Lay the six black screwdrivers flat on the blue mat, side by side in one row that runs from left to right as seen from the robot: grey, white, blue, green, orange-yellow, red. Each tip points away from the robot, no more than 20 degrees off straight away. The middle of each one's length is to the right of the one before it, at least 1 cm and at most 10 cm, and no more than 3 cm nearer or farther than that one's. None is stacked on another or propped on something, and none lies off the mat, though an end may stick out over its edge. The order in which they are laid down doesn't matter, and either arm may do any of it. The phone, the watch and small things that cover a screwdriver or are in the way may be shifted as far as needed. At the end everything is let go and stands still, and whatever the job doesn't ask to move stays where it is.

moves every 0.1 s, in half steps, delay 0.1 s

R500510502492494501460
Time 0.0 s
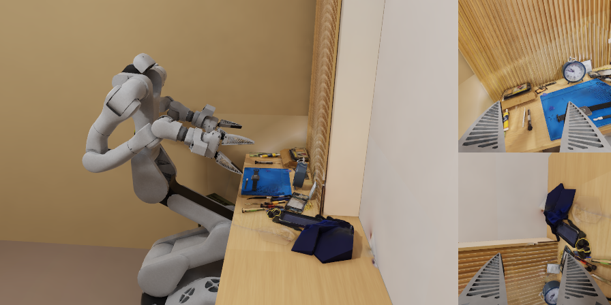C521 R521646608594533490468595503119e371658646 L515665740594534493482529406119e364614790

R499518506484488502460
R497536512470476503460e458494422
R495548515460470504460e452490402
R494560519454466504460
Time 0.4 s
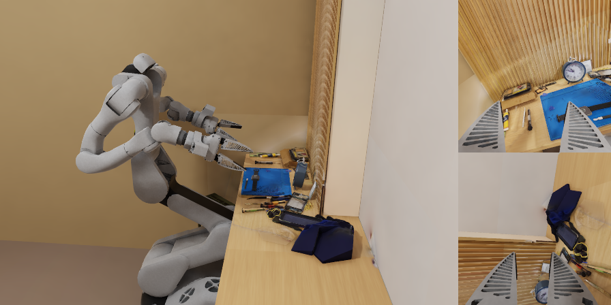C521 R521650608595531495468594486055e367658636 L515665740594534493482529406119e364614790

R494562523454464506481
R492562521452464507500
R494558519452464505500
R492560517454464504500
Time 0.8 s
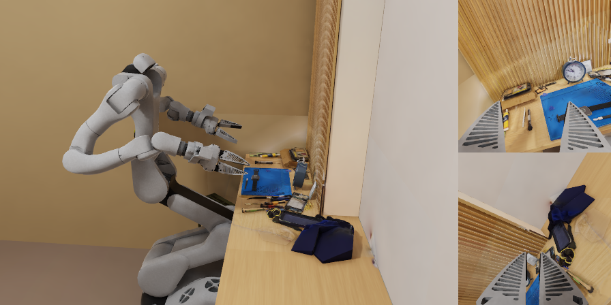C521 R520659611594533505472585454025e361655620 L515665740594534493482529406119e364614790

R492560517454464506500
R494560517454464506500
R494558517452464505500
R493556515452466505500
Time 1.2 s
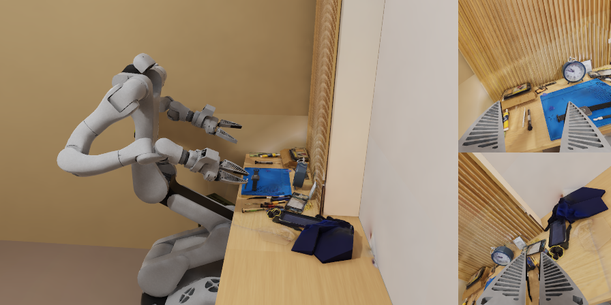C521 R519671614590540517487561422025e361651603 L515665740594534493482529406119e364614790

R491556515454466504500
R493556515454464504500
R494560517454464506500
R500570520456466506500
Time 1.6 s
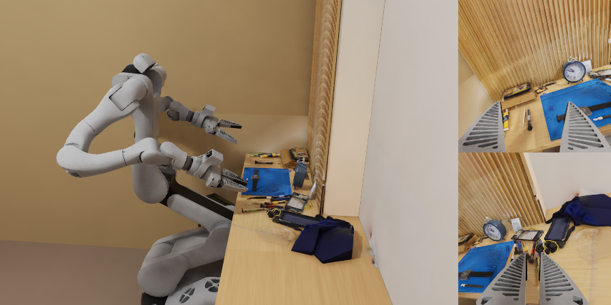C521 R518682616584549523507532406025e365647590 L515665740594534493482529406119e364614790

R508576519458468504500
R519570514474478502500
R531558509488490499500
R524528502
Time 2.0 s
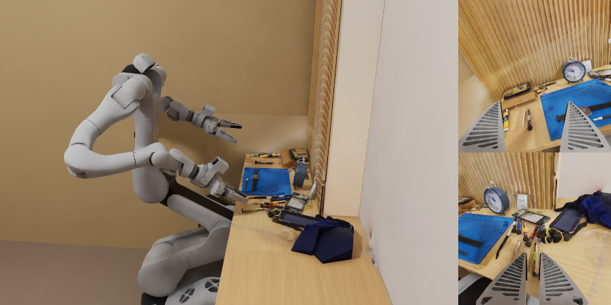C521 R520697619578557525523511403025e372644581 L515665740594534493482529406119e364614790

R514504499
R506496497
hold
hold
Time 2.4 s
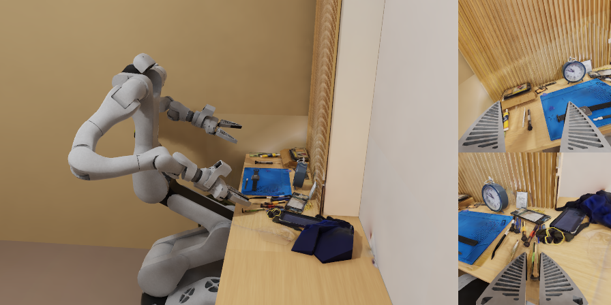C521 R522699620578557525524509403025e374645580 L515665740594534493482529406119e364614790

R516510502500502500500
R531522505500506500500
R528522501
R518518496
R508520497
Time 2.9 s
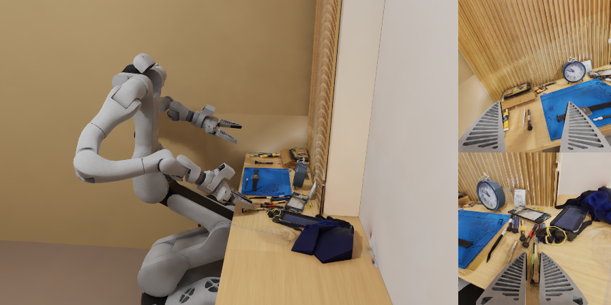C521 R525704620579557523522509403025e377648581 L515665740594534493482529406119e364614790

R502524500
R500514502
R500504502
R500500502500500500475
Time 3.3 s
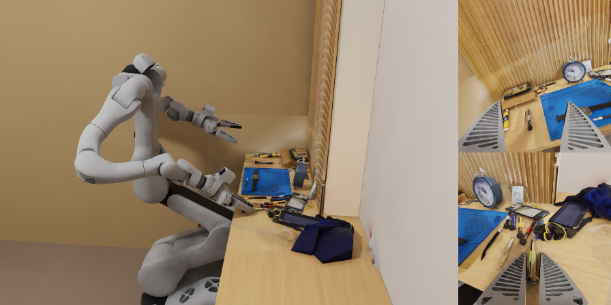C521 R526707620579557523522509403025e377649582 L515665740594534493482529406119e364614790

R500500502500500500475
R500500502500500500489
R500500502500500500489
R500500500500500500489
R490488497
R479476494
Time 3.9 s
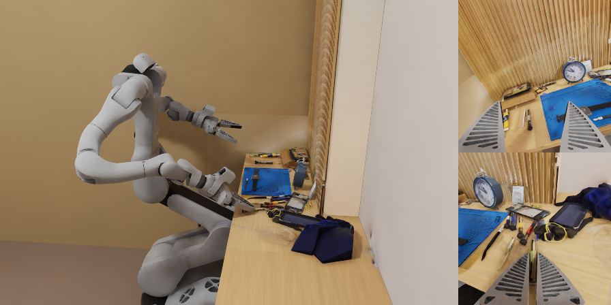C521 R526707620579557523522509403012e378649582 L515665740594534493482529406119e364614790

R478464498
R482460502
R490476503
R492494503
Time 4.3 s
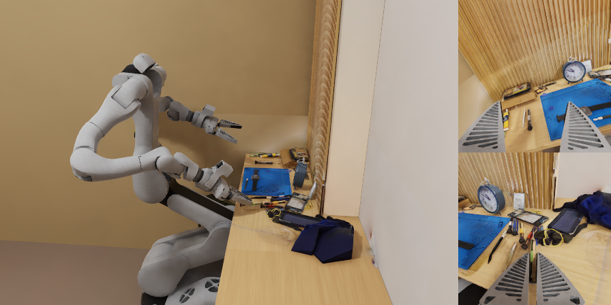C521 R524700619579556523521509403012e375647581 L515665740594534493482529406119e364614790

R494502501
hold
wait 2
R508498523
R519496546502504500490
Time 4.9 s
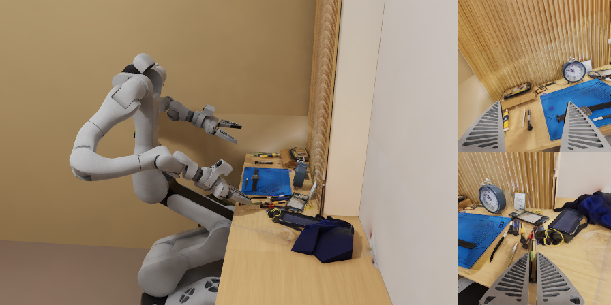C521 R523699620579557523521509403012e376648582 L515665740594534493482529406119e364614790

R536484581504506500490
R548476598504508498490
R559468607504508496490
R561468611504508496490
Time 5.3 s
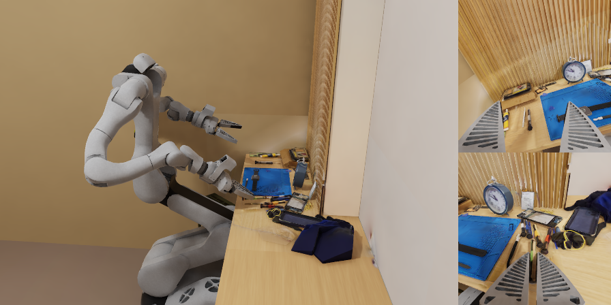C521 R526700634579558520517511402011e383655586 L515665740594534493482529406119e364614790

R563470610504508496490
R563478608504508496490
R561486609504508496490
R559492611504508498490
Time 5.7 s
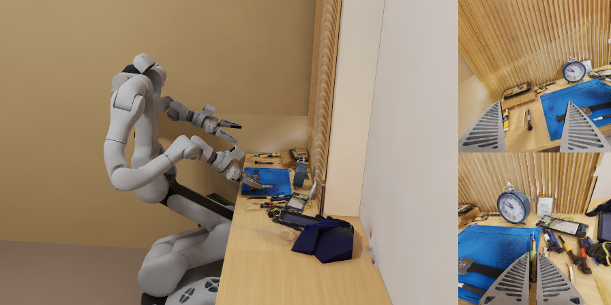C521 R537698659580557517512513401011e400667606 L515665740594534493482529406119e364614790

R557496611504508498490e553516628
R557496611504506498490e543504630
R537514597
R527528570504502500490
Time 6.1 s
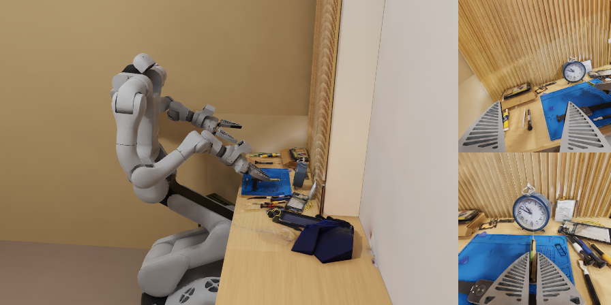C521 R546699679581557514507513401011e409670627 L515665740594534493482529406119e364614790

R515528531
R508524515e488498525
R505520506e484498524
R497524506
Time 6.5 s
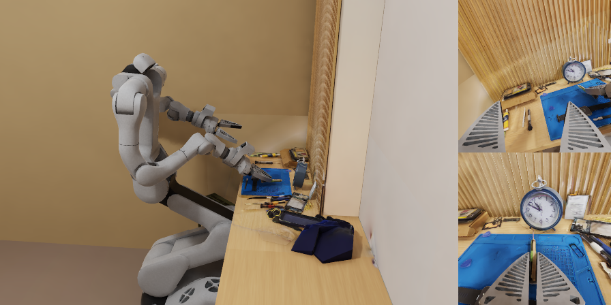C521 R550703685582556513506514401011e410670633 L515665740594534493482529406119e364614790

R496516502
R500506500
hold
hold
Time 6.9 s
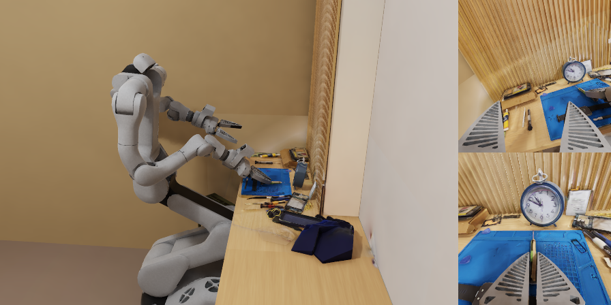C521 R549706686582556514506515401011e409669634 L515665740594534493482529406119e364614790

R502502500500500500514
R500500500500500500514
R500500500500500500513
hold
hold
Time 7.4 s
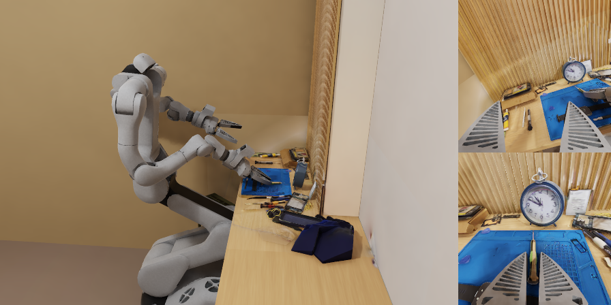C521 R549706686582556514506515401023e409669634 L515665740594534493482529406119e364614790

hold
hold
R502468496500492500500 L511514507496498504460
R501438492500484500500 L521526514493496509460
R487438449496490496506 L541542524487492513460
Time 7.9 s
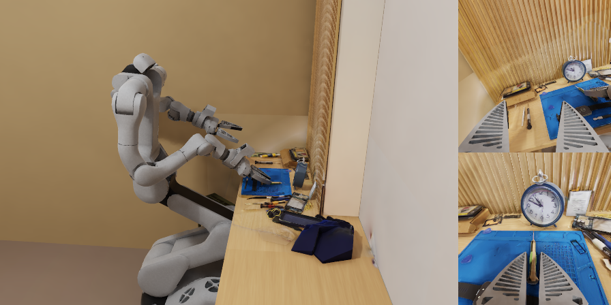C521 R549705685581557515508515401023e409670634 L515666740593535493482528406101e364615790

R471458408493500493506 L553552531483490516460
R457488384491510493500 L564558536483490516460
R450504380489514493500e413494452 L568560538482490518482
R450506376489516493500e407488457 L570560537482490518500
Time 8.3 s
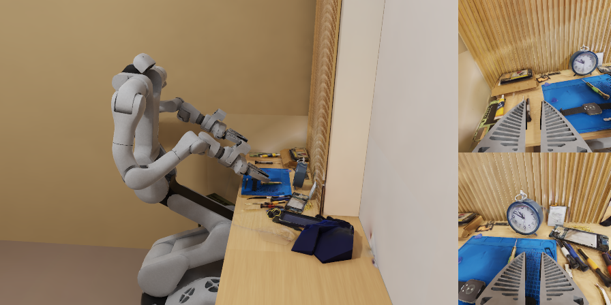C521 R545695666584553512508510401028e402670623 L525679746588547494486514402026e373632787

R446508381491518495500 L570558535482488518500
R448506380491518493500 L563556526485492513500
R448506380491516493500 L556550521491494507500e560532502
R461518409494512497500 L541548506494498503500
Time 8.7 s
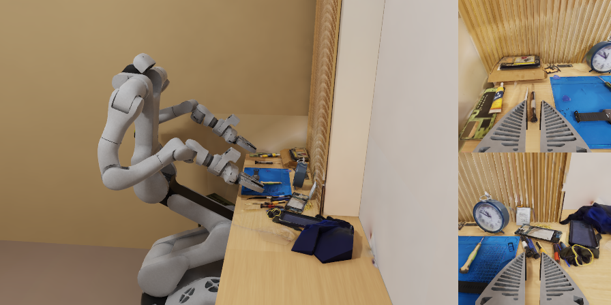C521 R536695640588548497495503400028e386666615 L536692753582557494491502400025e387645785

R474530438496508498500 L534540503
R487524471 L520520502
R493512491 L510504503
L504496502
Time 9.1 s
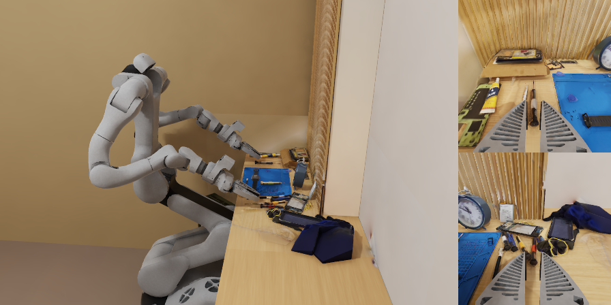C521 R532699629588547491490501401028e378663610 L541699753582557493492499400025e392647786

L502498500
L502498500
L502498500
L502498500
hold
R506518499 L520510500500496500500
R514534499 L536520499500492500500
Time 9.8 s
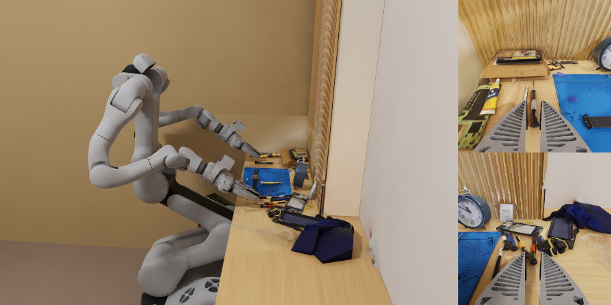C521 R532700629588547491490501401028e378663610 L542699753582557493492500400025e393647785

R516536500 L530524503500494500500
R516528500 L517524504
R518518502 L506526503
R518512502 L502524502
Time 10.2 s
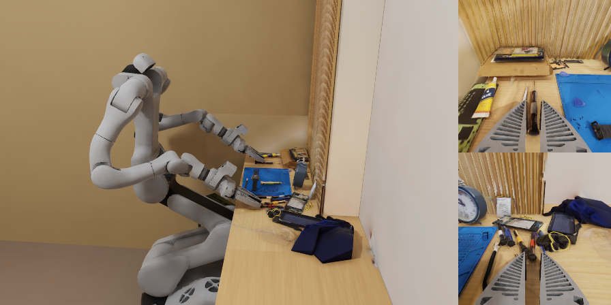C521 R534706628588547491490500401028e379663610 L546704753582557496495500400025e397650784

R514504503 L500514502
R506500503 L498508502
R502498504500502498485 L498504500500500500475
R503498506500502498484 L496504500500500502475
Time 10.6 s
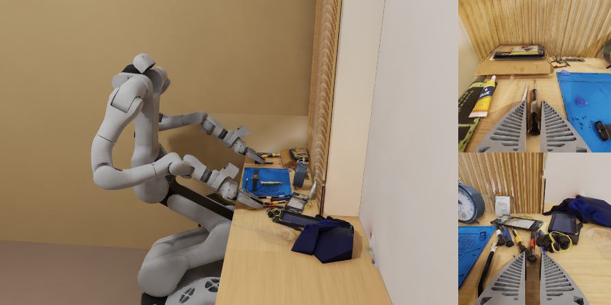C521 R536708628588547491490500401025e381664610 L547706753582557496495500400019e397651784

R502500502502500500492 L496504500500500502488
R502500502502500500495 L496506500500500502489
R502498500500500500495 L496506500500498502489
R500500500500500500495 L498504500
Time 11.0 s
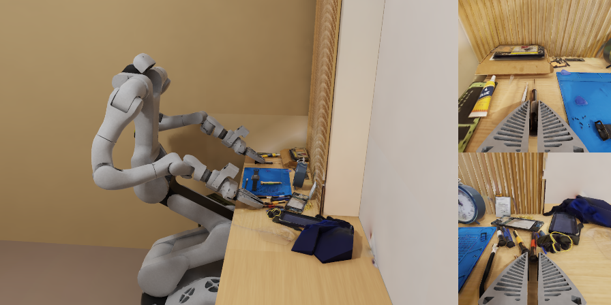C521 R536707629588547491489501401018e380664611 L547706753582557496495500400012e397651784

R484492504500500500505 L498488498
R468484505 L498472498
R470464503 L500458498
R482450500 L504454498
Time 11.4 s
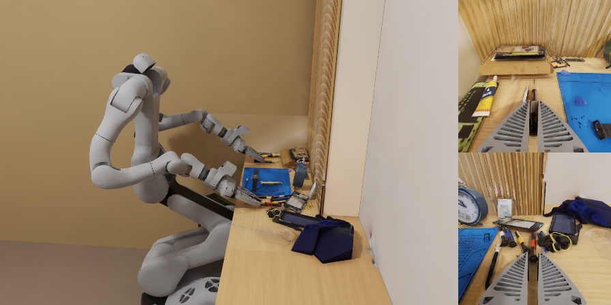C521 R534706630588546491489501401018e379663611 L546705753581558496496500400012e398651784

R492464499 L504470498
R496488498 L504486498
R498502496 L502494498
L502496500
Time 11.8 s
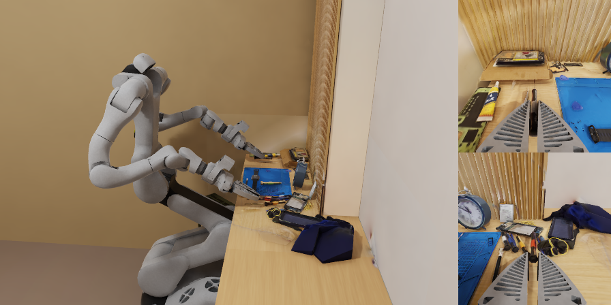C521 R532699630588546491490501401018e377663610 L546699753581558496495500400012e398651783

L502496500
L502496500
hold
hold
hold
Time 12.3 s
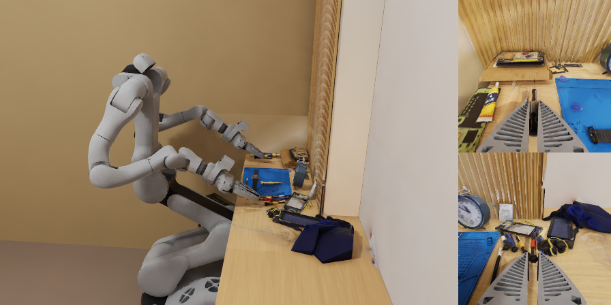C521 R532699629588546491489501401018e378663611 L546699753582558496496500400012e399652783

hold
R507492529500498500500 L505494471
R514486557500494500500 L509488443500496498490
R529478594500490498500 L513482404500494498490
R539474611500488498500 L517480388500492500490
R542486619500488498500 L524484379500492498490
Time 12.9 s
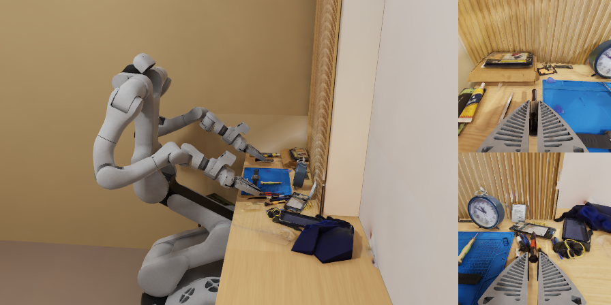C521 R534698643588547496495501400018e383665615 L547698738581558499498500400012e404658775

R544494618500490498500 L526492379500492496490
R538514599500492498500 L521514402500494498490
R534524579500494498500 L519526422500494498490
R520530540e509502531 L512532463
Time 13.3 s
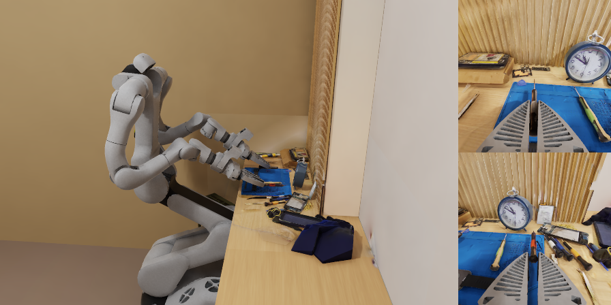C521 R540700665588547502502501400018e392669623 L550699715582557502502500400012e414666761

R510526515e496498520 L507530491
R502526504 L503526506e487502491
R500524502 L498526502e485502489
R500514502 L496518498
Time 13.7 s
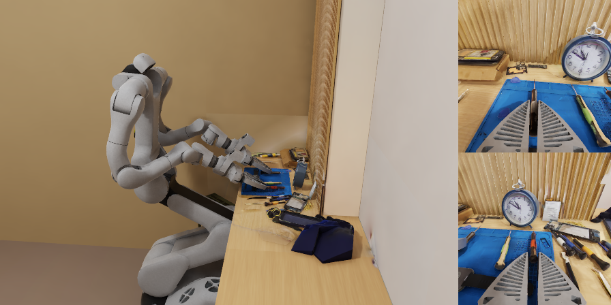C521 R542705668588547503502501400018e393669626 L552704712582557503504500400012e415667758

R500506502 L498508502
L498504502
L498504500
L498504502
L498504502
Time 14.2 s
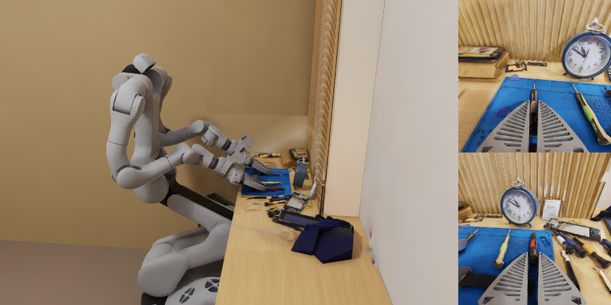C521 R542706668588547502502501400018e393669626 L552705712582557503504500400012e414667757

hold
hold
hold
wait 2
R500500500500500500514 L500502500500500502514
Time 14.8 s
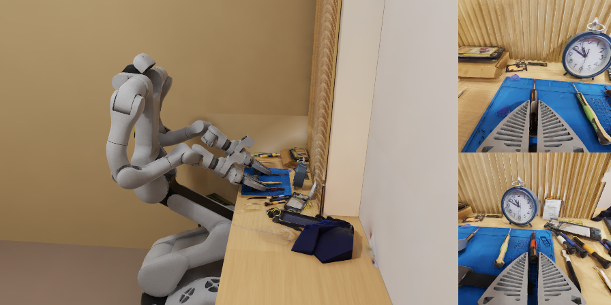C521 R542706668588547503502501400018e393669626 L552705712582557503504500400012e414667757

R500500500500500500509 L500502500500500502513
R500500500500500500505 L498502500500500500512
L502494500
L502496500
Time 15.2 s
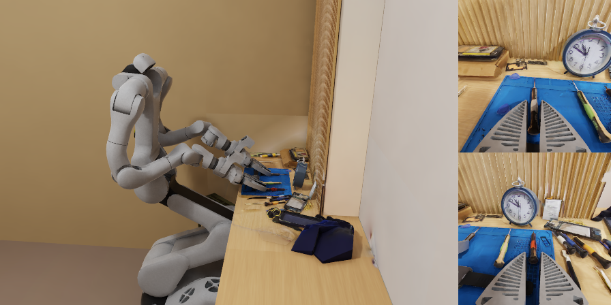C521 R542706668588547503502501400026e393669626 L552706712582557503504500400023e414668757

hold
hold
R500474502500494500500 L500472500
R500448502500490500500 L500446500
R503442464498480502494 L493434527498504498500
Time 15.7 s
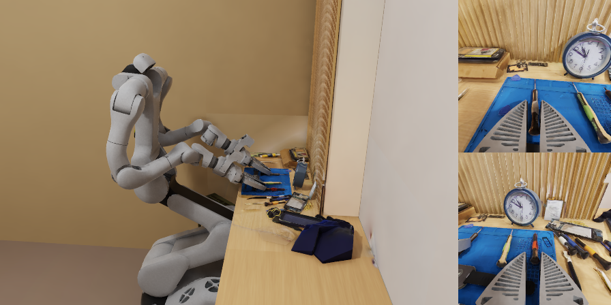C521 R542705669588547504504501400026e393669626 L551705713582557504504500400024e414668757

R503450429498470504494 L481434556498508498500
R502472399495472507500 L466454582500512498500
R500494392493474511500 L458470590502514496500
R495506390493476513500 L455480595502514496500
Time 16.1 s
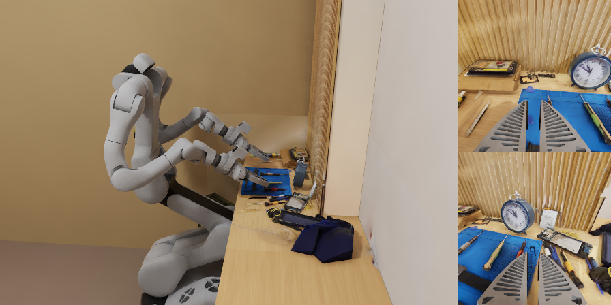C521 R543696654584550520522502403020e397667608 L548691727584555499499499400024e408664765

R497504390495478511500 L455482591500512498500
R498522416495484509500 L461488570500510500500
R502534441497490506500 L469494549500510500500e446446549
R501522472498494504500 L482498522e471466529
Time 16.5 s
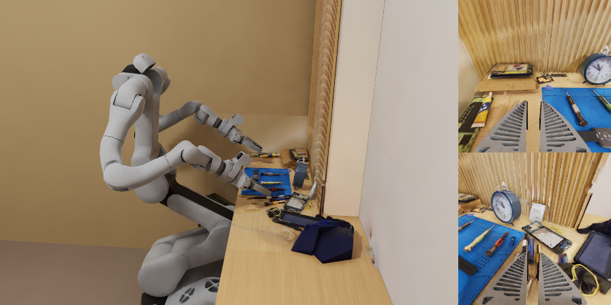C521 R543698637577556530536501407020e400661590 L542686745585553494492500400024e394653779

R502506484 L490504503
R502498496 L497504494
R504496496 L499502494
R504496498 L499500494
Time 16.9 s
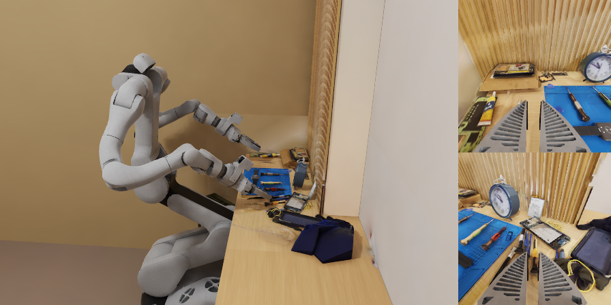C521 R543700634576557531537501407020e401660588 L540686747585553492491500400024e391650782

R502496498 L500500496
hold
hold
hold
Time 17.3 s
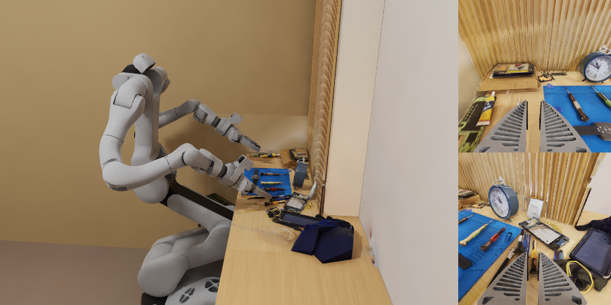C521 R544699634576557531537501407020e401660588 L540686746584553492490500400024e391650782

hold
R512514501
R524526504500502500500
R520528504
R512520501
R504522500
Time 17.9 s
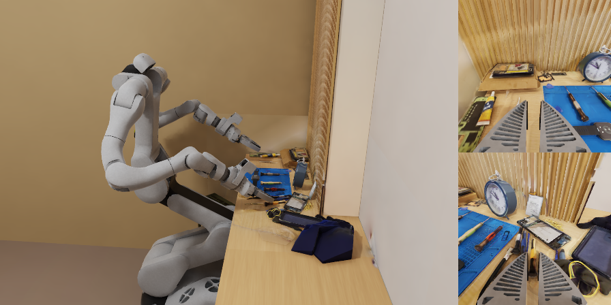C521 R546703634576557530536501407020e403661589 L540686746584553492490500400024e391650782

R502524502
R500516502
R498510502
R498504504500500500480
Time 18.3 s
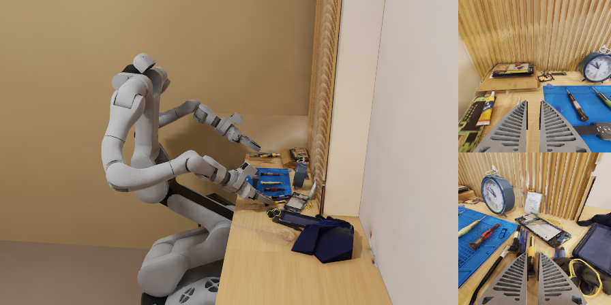C521 R547707634577557530536501407020e402661589 L540686746584553492490500400024e391650782

R496506504500500500480
R496506504500500500491
R496504502500500500491
R496504502500500500491
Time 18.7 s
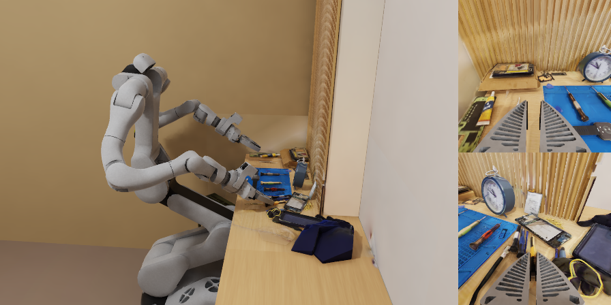C521 R547707634577557530536501407010e402661589 L540686746584553492490500400024e391650782

R483496496
R469488491
R475466490
R485448495
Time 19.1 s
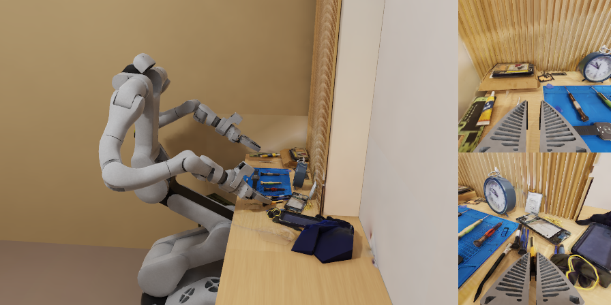C521 R544706633577557530536501407010e399660589 L540686746584553492490500400024e391650782

R496460496
R500484498
R502496498
R502496496
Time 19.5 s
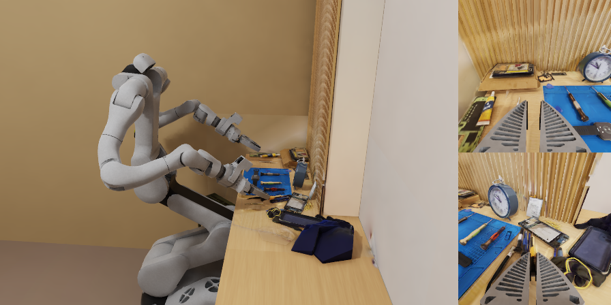C521 R542700633577557530536501407010e399659588 L540686746584553492490500400024e391650782

R502496496
R502494496
R504494498
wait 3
R500494524500508500491
R503490550500514500491
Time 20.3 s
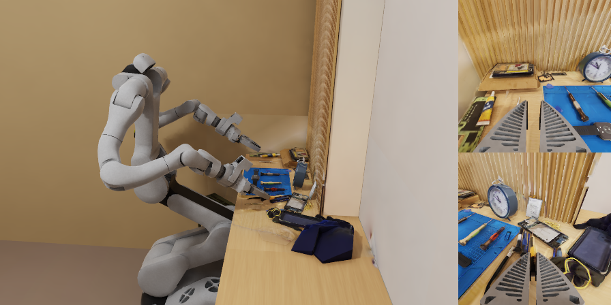C521 R542700633577557530536501407010e399659587 L540686746584553492490500400024e391650782

R501482594502520500491
R506476608502528500491
R514474623504528498491
R520478625504528496491e528520646
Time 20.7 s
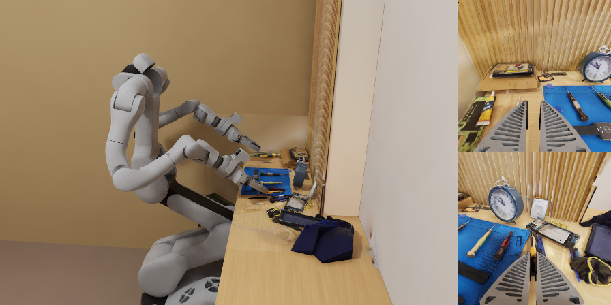C521 R542699646579558517522499402010e402668606 L540686746584553492490500400024e391650782

R524494620504526498491e525504636
R529500614504524498491
R523516588504518500491
R516530563504512500491
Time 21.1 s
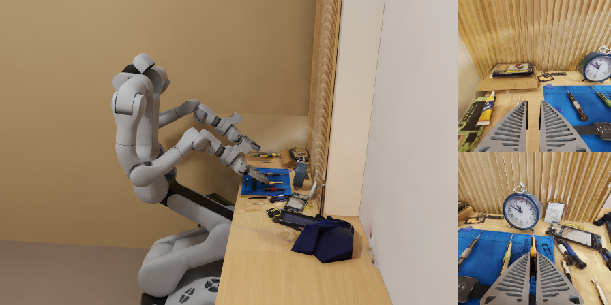C521 R545699672582557502503500400010e406669634 L540686746584553492490500400024e391650782

R511532527e486490544
R505526512e481492532
R497526508
R496524504
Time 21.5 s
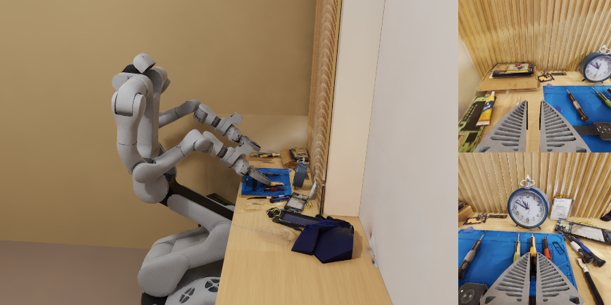C521 R547704677582557499499501400010e405668642 L540686746584553492490500400024e391650782

R500514500
R500508500e493498509
Re493498511
R496504504
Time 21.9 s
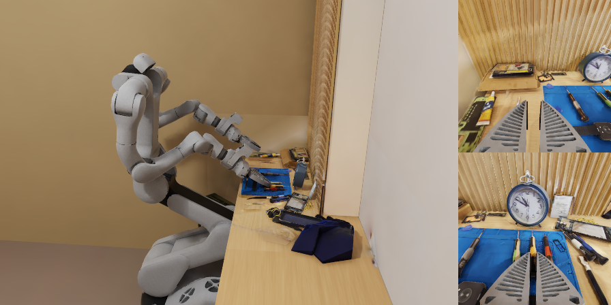C521 R548706677583556499498501400010e404668643 L540686746584553492490500400024e391650782

R496504502
R498504500
R498504500
hold
hold
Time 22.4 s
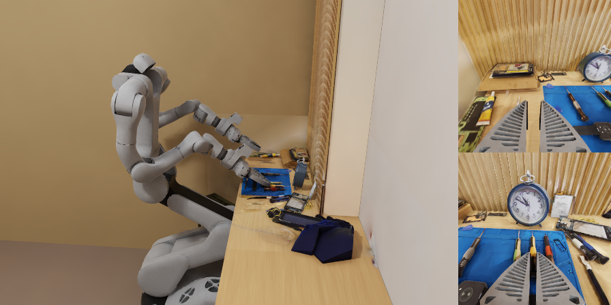C521 R547706677582557499498501400010e404667644 L540686746584553492490500400024e391650782

R498502500500500500516
R498502500500500500516
R500502500500498500514
R502498500
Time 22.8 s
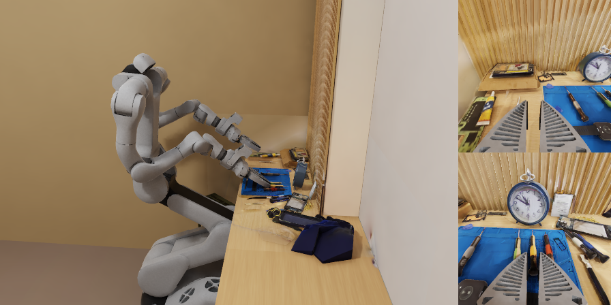C521 R547706677582557499498501400021e403667644 L540686746584553492490500400024e391650782

hold
R502496502
R502496502
R502468502500494500500
R502442502500488500500
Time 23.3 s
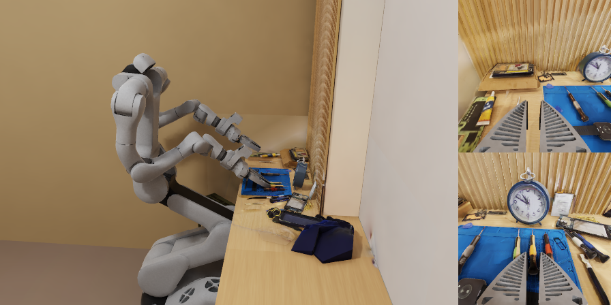C521 R547706677582557500500501400023e404668642 L540686746584553492490500400024e391650782

R498440462497476494507
R493452424495466490507
R487478387491468489500
R480498379491470489500
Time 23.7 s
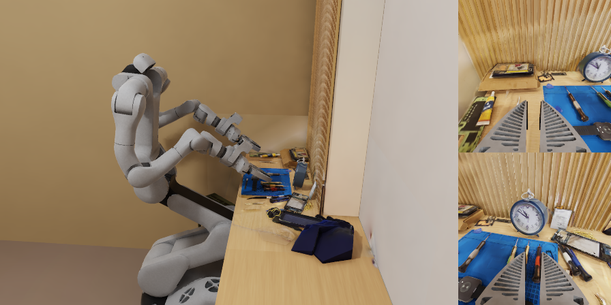C521 R547696671583554513514501401028e406670631 L540686746584553492490500400024e391650782

R478506378493470489500
R477508382493470489500
R480524414493478491500
R484542441494484497500
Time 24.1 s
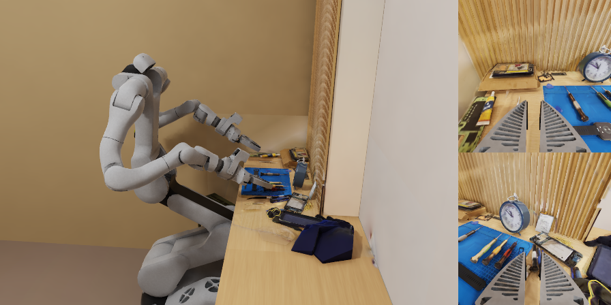C521 R545694645584546529536494407028e396663596 L540686746584553492490500400024e391650782

R491532471496492500500e486476463
R498514484
R498504498
R498504500
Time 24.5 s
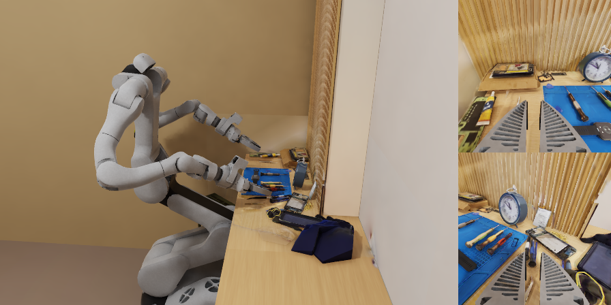C521 R544698640582546532541492409028e393659588 L540686746584553492490500400024e391650782

R498504500
R498504500
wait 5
R506518501
R511536505500498500500
R516532502
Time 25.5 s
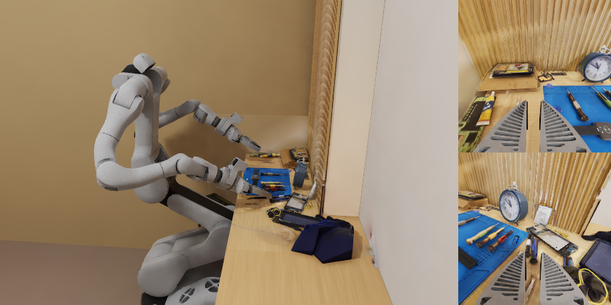C521 R543702640582547533541492409028e393659588 L540686746584553492490500400024e391650782

R518522502
R519512506
R519508506
R515498505
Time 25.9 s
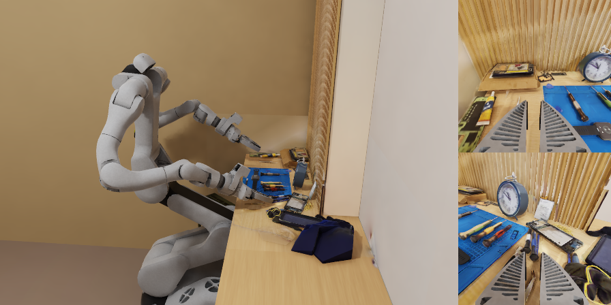C521 R546707641582547533541492409028e395660590 L540686746584553492490500400024e391650782

R508494501
R504494502500498498484
R504496502500498498484
R504496500500500498492
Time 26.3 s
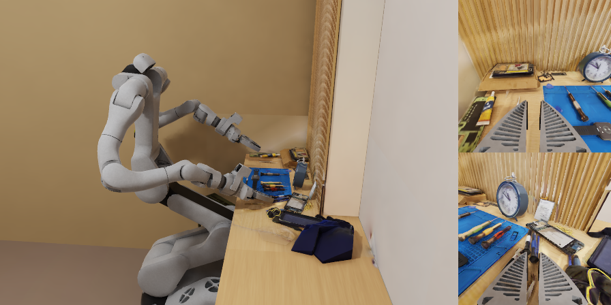C521 R547707641582547533541492409019e396661590 L540686746584553492490500400024e391650782

R502496500
hold
hold
R487490495500500500506
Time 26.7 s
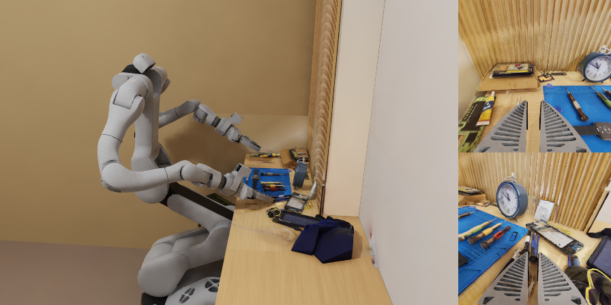C521 R547707641582546533541492409017e395660590 L540686746584553492490500400024e391650782

R475482488
R475466488
R481456494
R492468497
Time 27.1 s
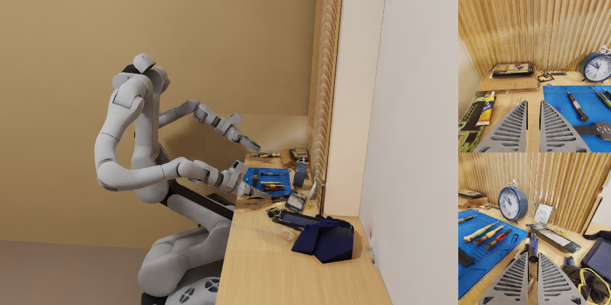C521 R544701640582546533541492409017e393659588 L540686746584553492490500400024e391650782

R496490498
R498502498
R498502496
hold
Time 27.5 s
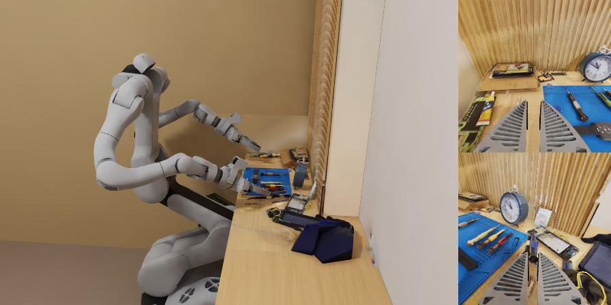C521 R543698640582546534542492409017e393659588 L540686746584553492490500400024e391650782

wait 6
R499496528504506502500
R496490559508510501500
R494480603514516503500
R498474621516522502500
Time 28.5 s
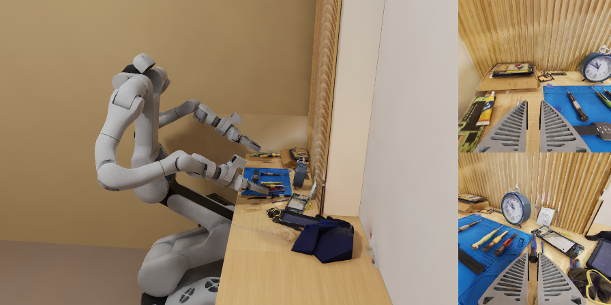C521 R542699647583547530536496407017e392661594 L540686746584553492490500400024e391650782

R503472634518522502500
R509476634518522502500
R515488631516520502500
R519500631516520502500
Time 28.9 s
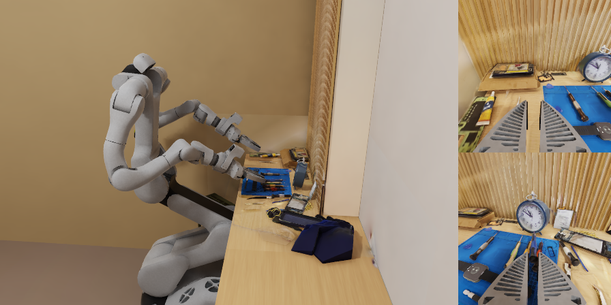C521 R541697672586547522522507403017e394668617 L540686746584553492490500400024e391650782

R519512611512516501500
R517520593510512499500e519496569
R513526549506506499500e513498529
R510526517
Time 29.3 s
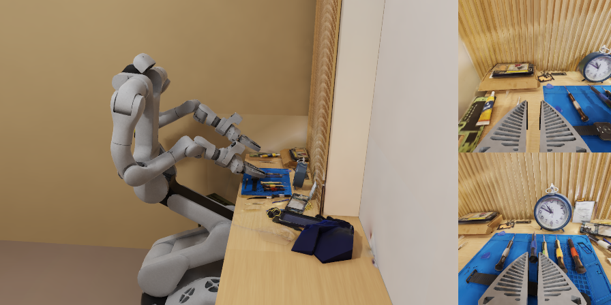C521 R543701692587547517512514402017e397669635 L540686746584553492490500400024e391650782

R506522501
R504518502
R502510504
R502502504
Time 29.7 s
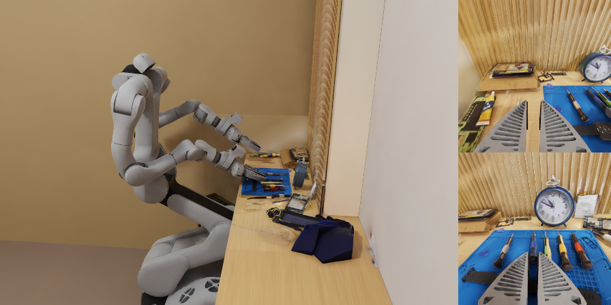C521 R544705693587546517511515402017e397669635 L540686746584553492490500400024e391650782

hold
hold
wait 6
R500500502500500500514
R500500502500500500510
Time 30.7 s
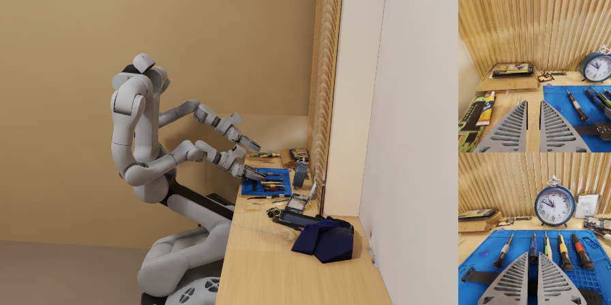C521 R544705693587546517512515402019e397669635 L540686746584553492490500400024e391650782

R500500500500500500506
hold
hold
hold
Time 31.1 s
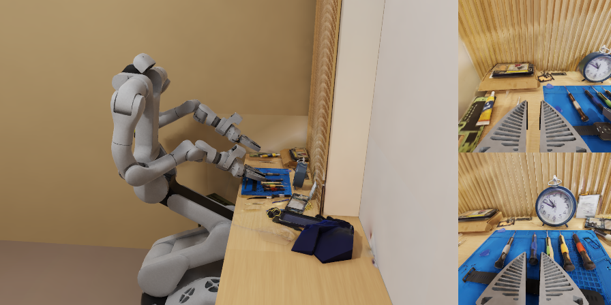C521 R544705694587546517512515402026e398669635 L540686746584553491490500400024e391650782

R499468494500492500500
R501436490500484500500
R515438442498478502500
R525462401494476505500
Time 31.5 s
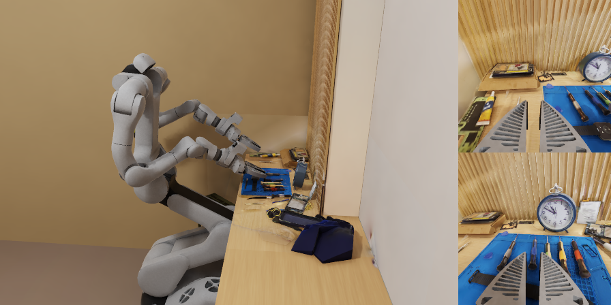C521 R544699691585547523518515403026e400669630 L540686746584553491490500400024e391650782

R528484375490478505500
R526494375491480507500
R528500371491482507500
R530500373491482507500
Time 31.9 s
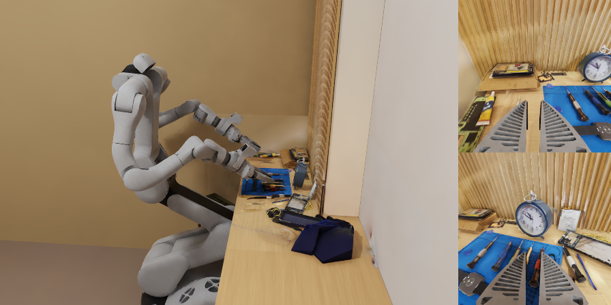C521 R550696667579552533531512406026e409669613 L540686746584553491490499400024e391650782

R525518401493486507500
R521528428492492505500
R511516467e512482459
R509500485e508490477
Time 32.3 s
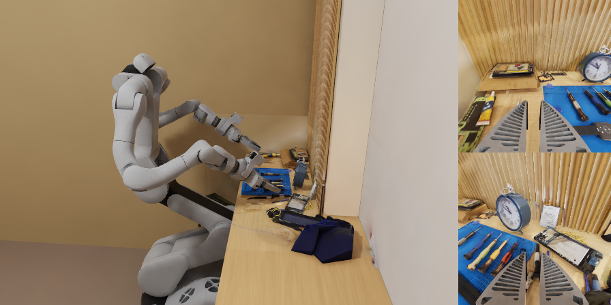C521 R554699649574557537538509408026e415665598 L540686746584553491490499400024e391650782

R502498498
hold
R498498504
R498498504
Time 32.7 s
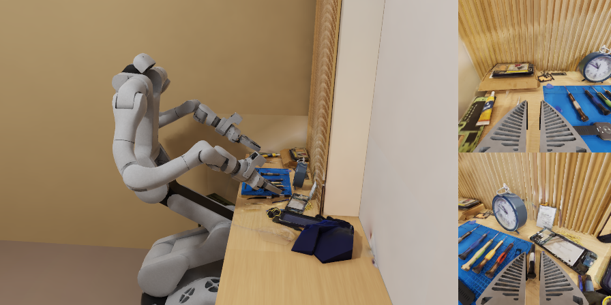C521 R555699648574557536538509408026e416664595 L540686746584553491490499400024e391650782

R498500504
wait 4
R519508512502502500495
R538518522500506500495
R538522514
R527520507
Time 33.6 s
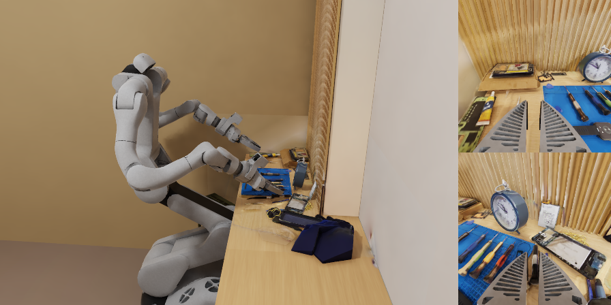C521 R558702651574557535537509408021e418665598 L540686746584553491490499400024e391650782

R514524501
R506526501
R504516500
R500508498
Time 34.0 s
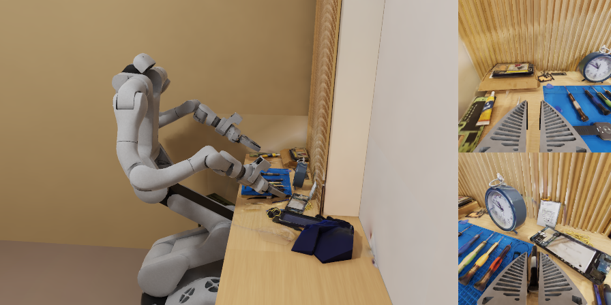C521 R561706652575557535536509407021e419665600 L540686746584553491490499400024e391650782

R500502498500500500479
R500502498500500500479
R500502498500500500488
R500502498500500500488
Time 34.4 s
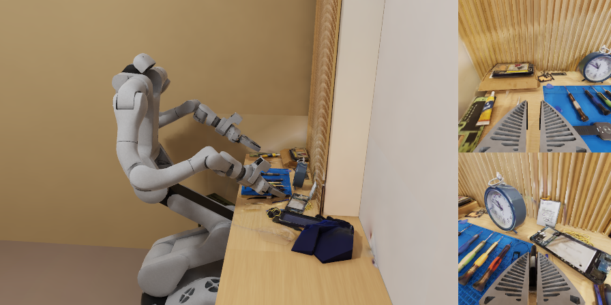C521 R561707652575556535536509407013e419665600 L540686746584553491490499400024e391650782

R500502498500500500488
R502500496500492504490
R502496496499484506490
R505492491497480506490
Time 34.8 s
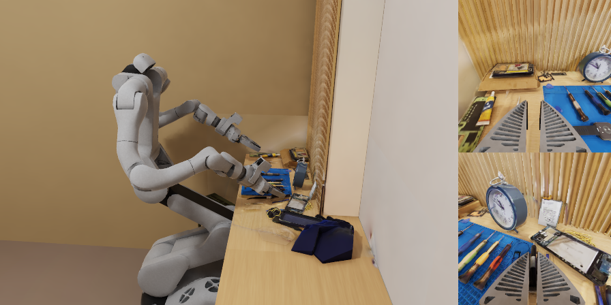C521 R561707652573557538539510409013e421664598 L540686746584553491490499400024e391650782

R505490491495480507490
R507490489496476504490
R511490489498474500490
R515492485498472498490
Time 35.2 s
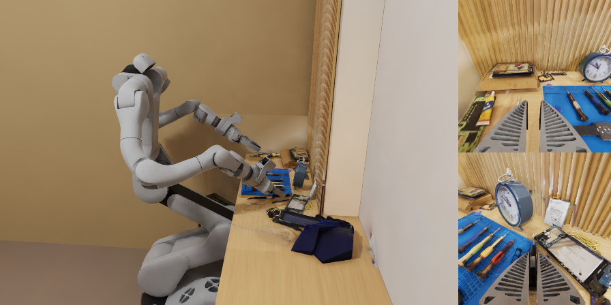C521 R561706651563561548553510416013e429659590 L540686746584553491490499400024e391650782

R517492484498470498490
R517492484498470498490
R517490484498470498490
R517490484500470498490
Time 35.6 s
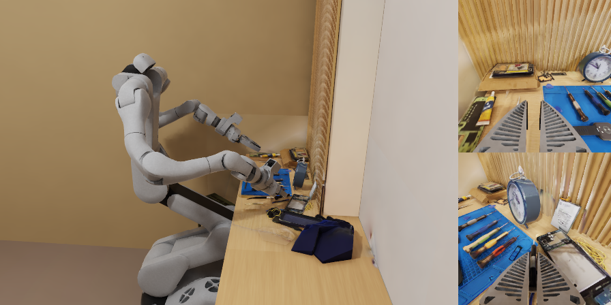C521 R562706650552561560571510430013e437652584 L540686746584553491490499400024e391650782

R519490484500470498490
R513482489500474498490
R509472493502478496490
R494454501505488493490
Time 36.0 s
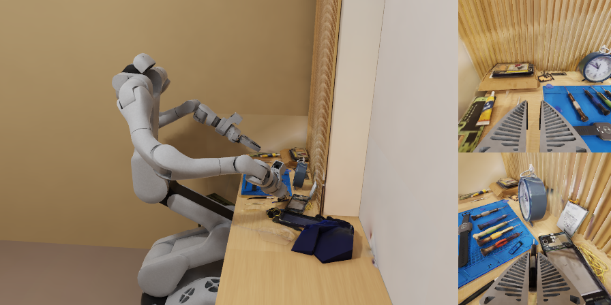C521 R562706648538561570583510445013e445646583 L540686746584553491490499400024e391650782

R478446504507496493490
R480466504506500497490
R490496499
hold
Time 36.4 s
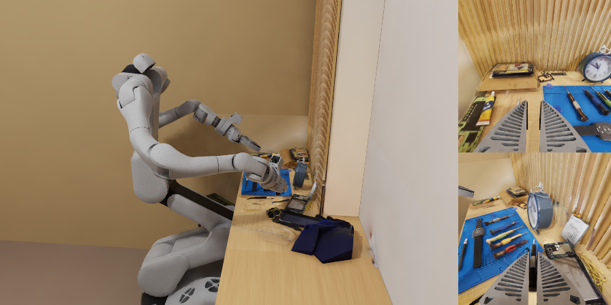C521 R560698649537557573586509449013e444645580 L540686746584553491490499400024e391650782

R502496500
R502496500
R502496500
hold
hold
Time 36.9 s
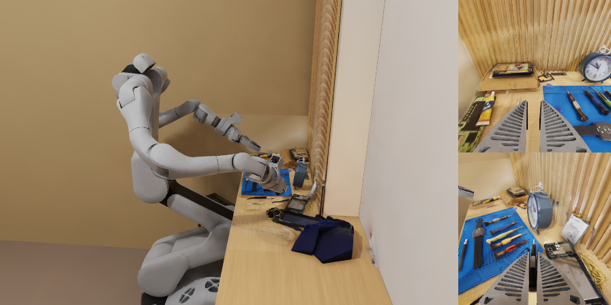C521 R560698649537557573585510449013e443646580 L540686746584553491490499400024e391650782

hold
R492496525500512500490
R485494552502524500490
R465502578502530502490
R458508586502534504490
R457506597503534506490
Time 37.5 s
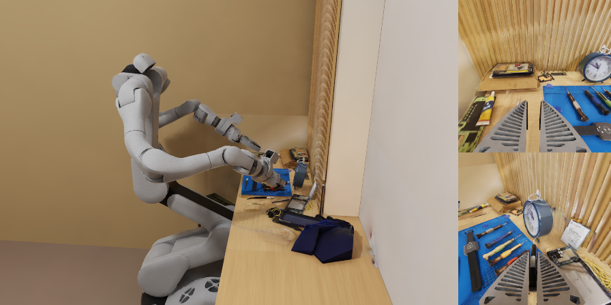C521 R560695656550556567576509436013e437649581 L540686746584553491490499400024e391650782

R461504600502536504490
R472500603504538504490
R476500607506538503490
R488500608506538501490
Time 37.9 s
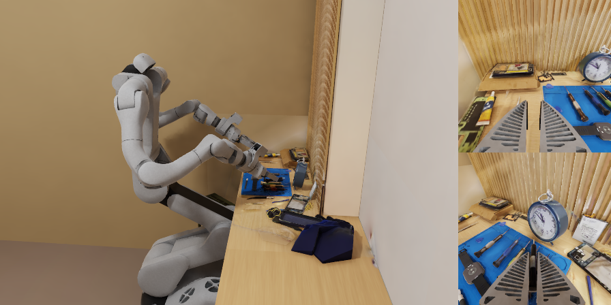C521 R554696674567557548552510415013e427663601 L540686746584553491490499400024e391650782

R495502611506538501490
R502502606508540501490e474510651
R508506604508540503490e478492645
R512516583506534501490
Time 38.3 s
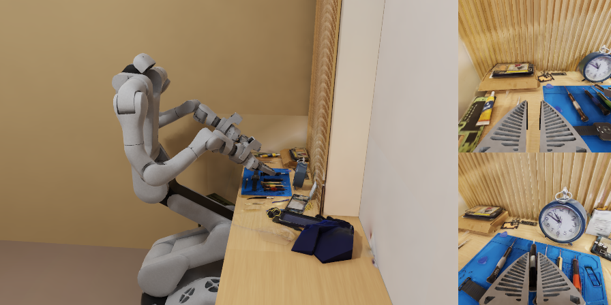C521 R554698693577556529527512404013e421669630 L540686746584553491490499400024e391650782

R509526571504528502490
R504532540502516502490
R500528520
R500524504
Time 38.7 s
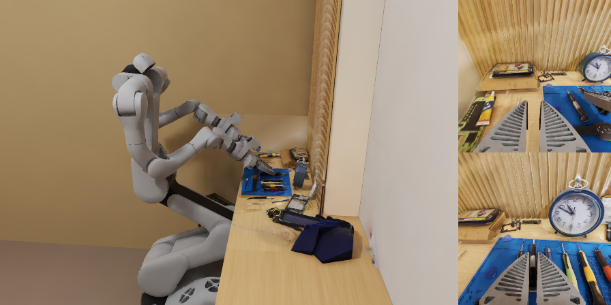C521 R556703703581557517511514402013e418666646 L540686746584553491490499400024e391650782

R499524506
R498514504e489500507
R498506504e489498509
R499502506
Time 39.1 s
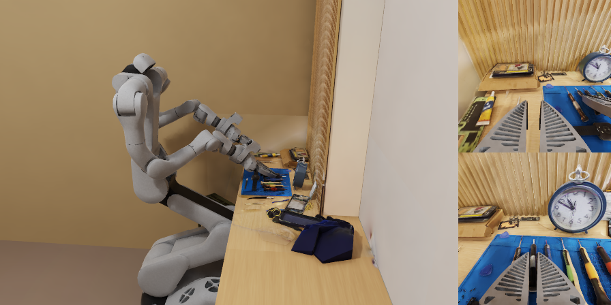C521 R556706703581557517511514402013e417666646 L540686746584553491490499400024e391650782

R500500504
hold
hold
R500502502500500500514
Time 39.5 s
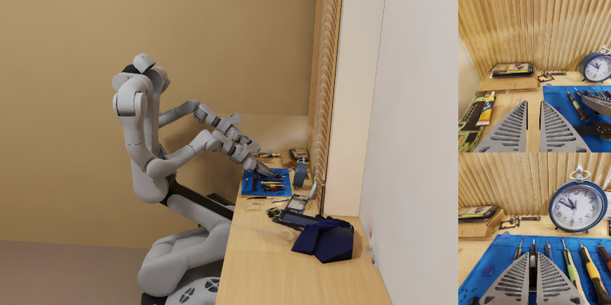C521 R556706704581557517511515402013e417666647 L540686746584553491490499400024e391650782

R500500502500500500513
R500500500500500500512
hold
hold
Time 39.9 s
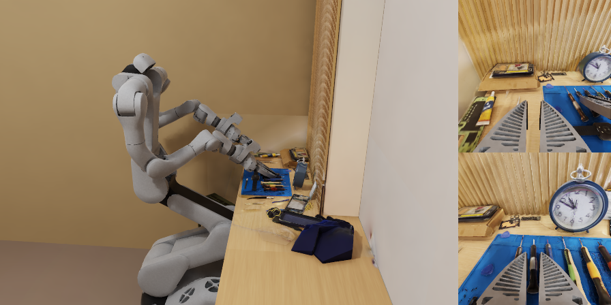C521 R556706704581557517511514402023e417666647 L540686746584553491490499400024e391650782

hold
hold
R500470496500492500500
R499440492500484500500
R478428460497484494500
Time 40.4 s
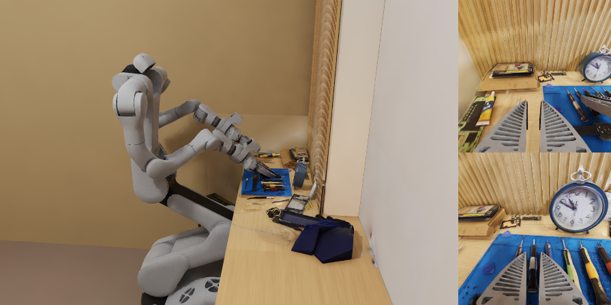C521 R555704703579557520514515402023e417666645 L540686746584553491490499400024e391650782

R453436428493486493500
R427460407489490493500
R418472401489494493500
R414480404489496495500
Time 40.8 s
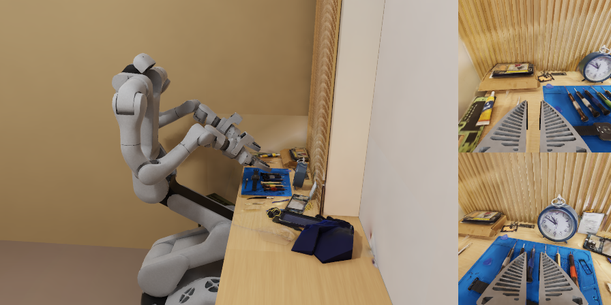C521 R547691688581554523522509403023e412669633 L540686746584553491490499400024e391650782

R416482404489496495500
R431486426491496495500e437492414
R442492445492496497500e452488422
R471496469
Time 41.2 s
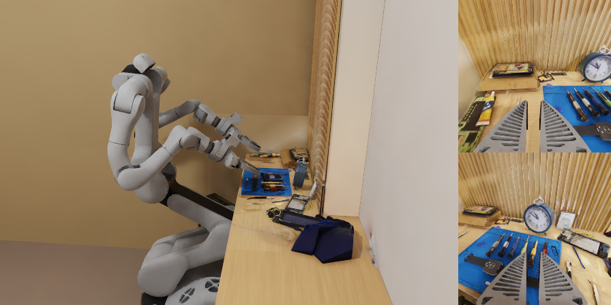C521 R534688673582553522524503403023e399670619 L540686746584553491490499400024e391650782

R489498489
hold
R500496502
R500496502
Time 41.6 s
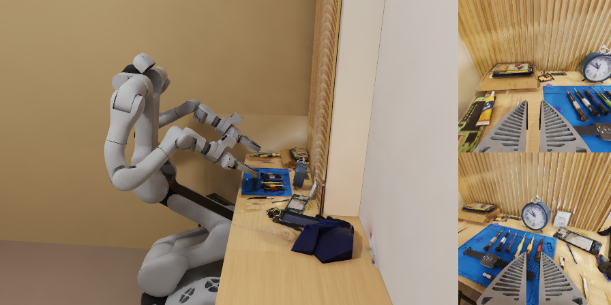C521 R530688669582553521525500403023e396668613 L540686746584553491490499400024e391650782

R500496502
hold
hold
hold
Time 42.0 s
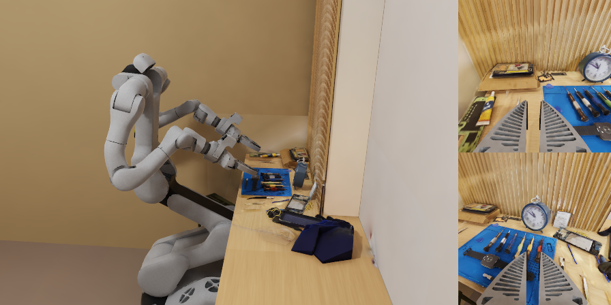C521 R530687669582552521525500403023e396668613 L540686746584553491490499400024e391650782

hold
hold
hold
hold
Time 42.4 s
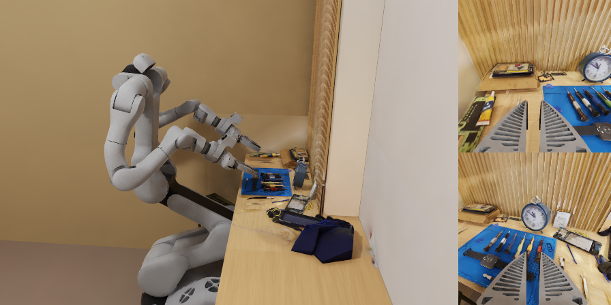C521 R530687669582552521525500403023e396668613 L540686746584553491490499400024e391650782

hold
hold
hold
hold
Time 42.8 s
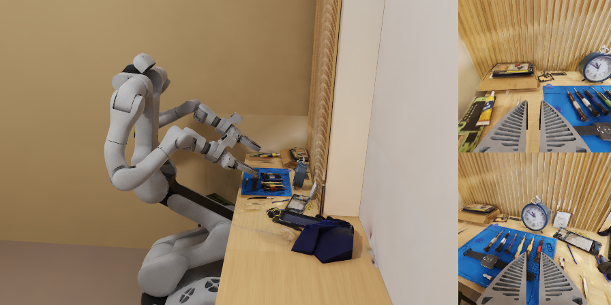C521 R530687669582552521525500403023e396668613 L540686746584553491490499400024e391650782

done
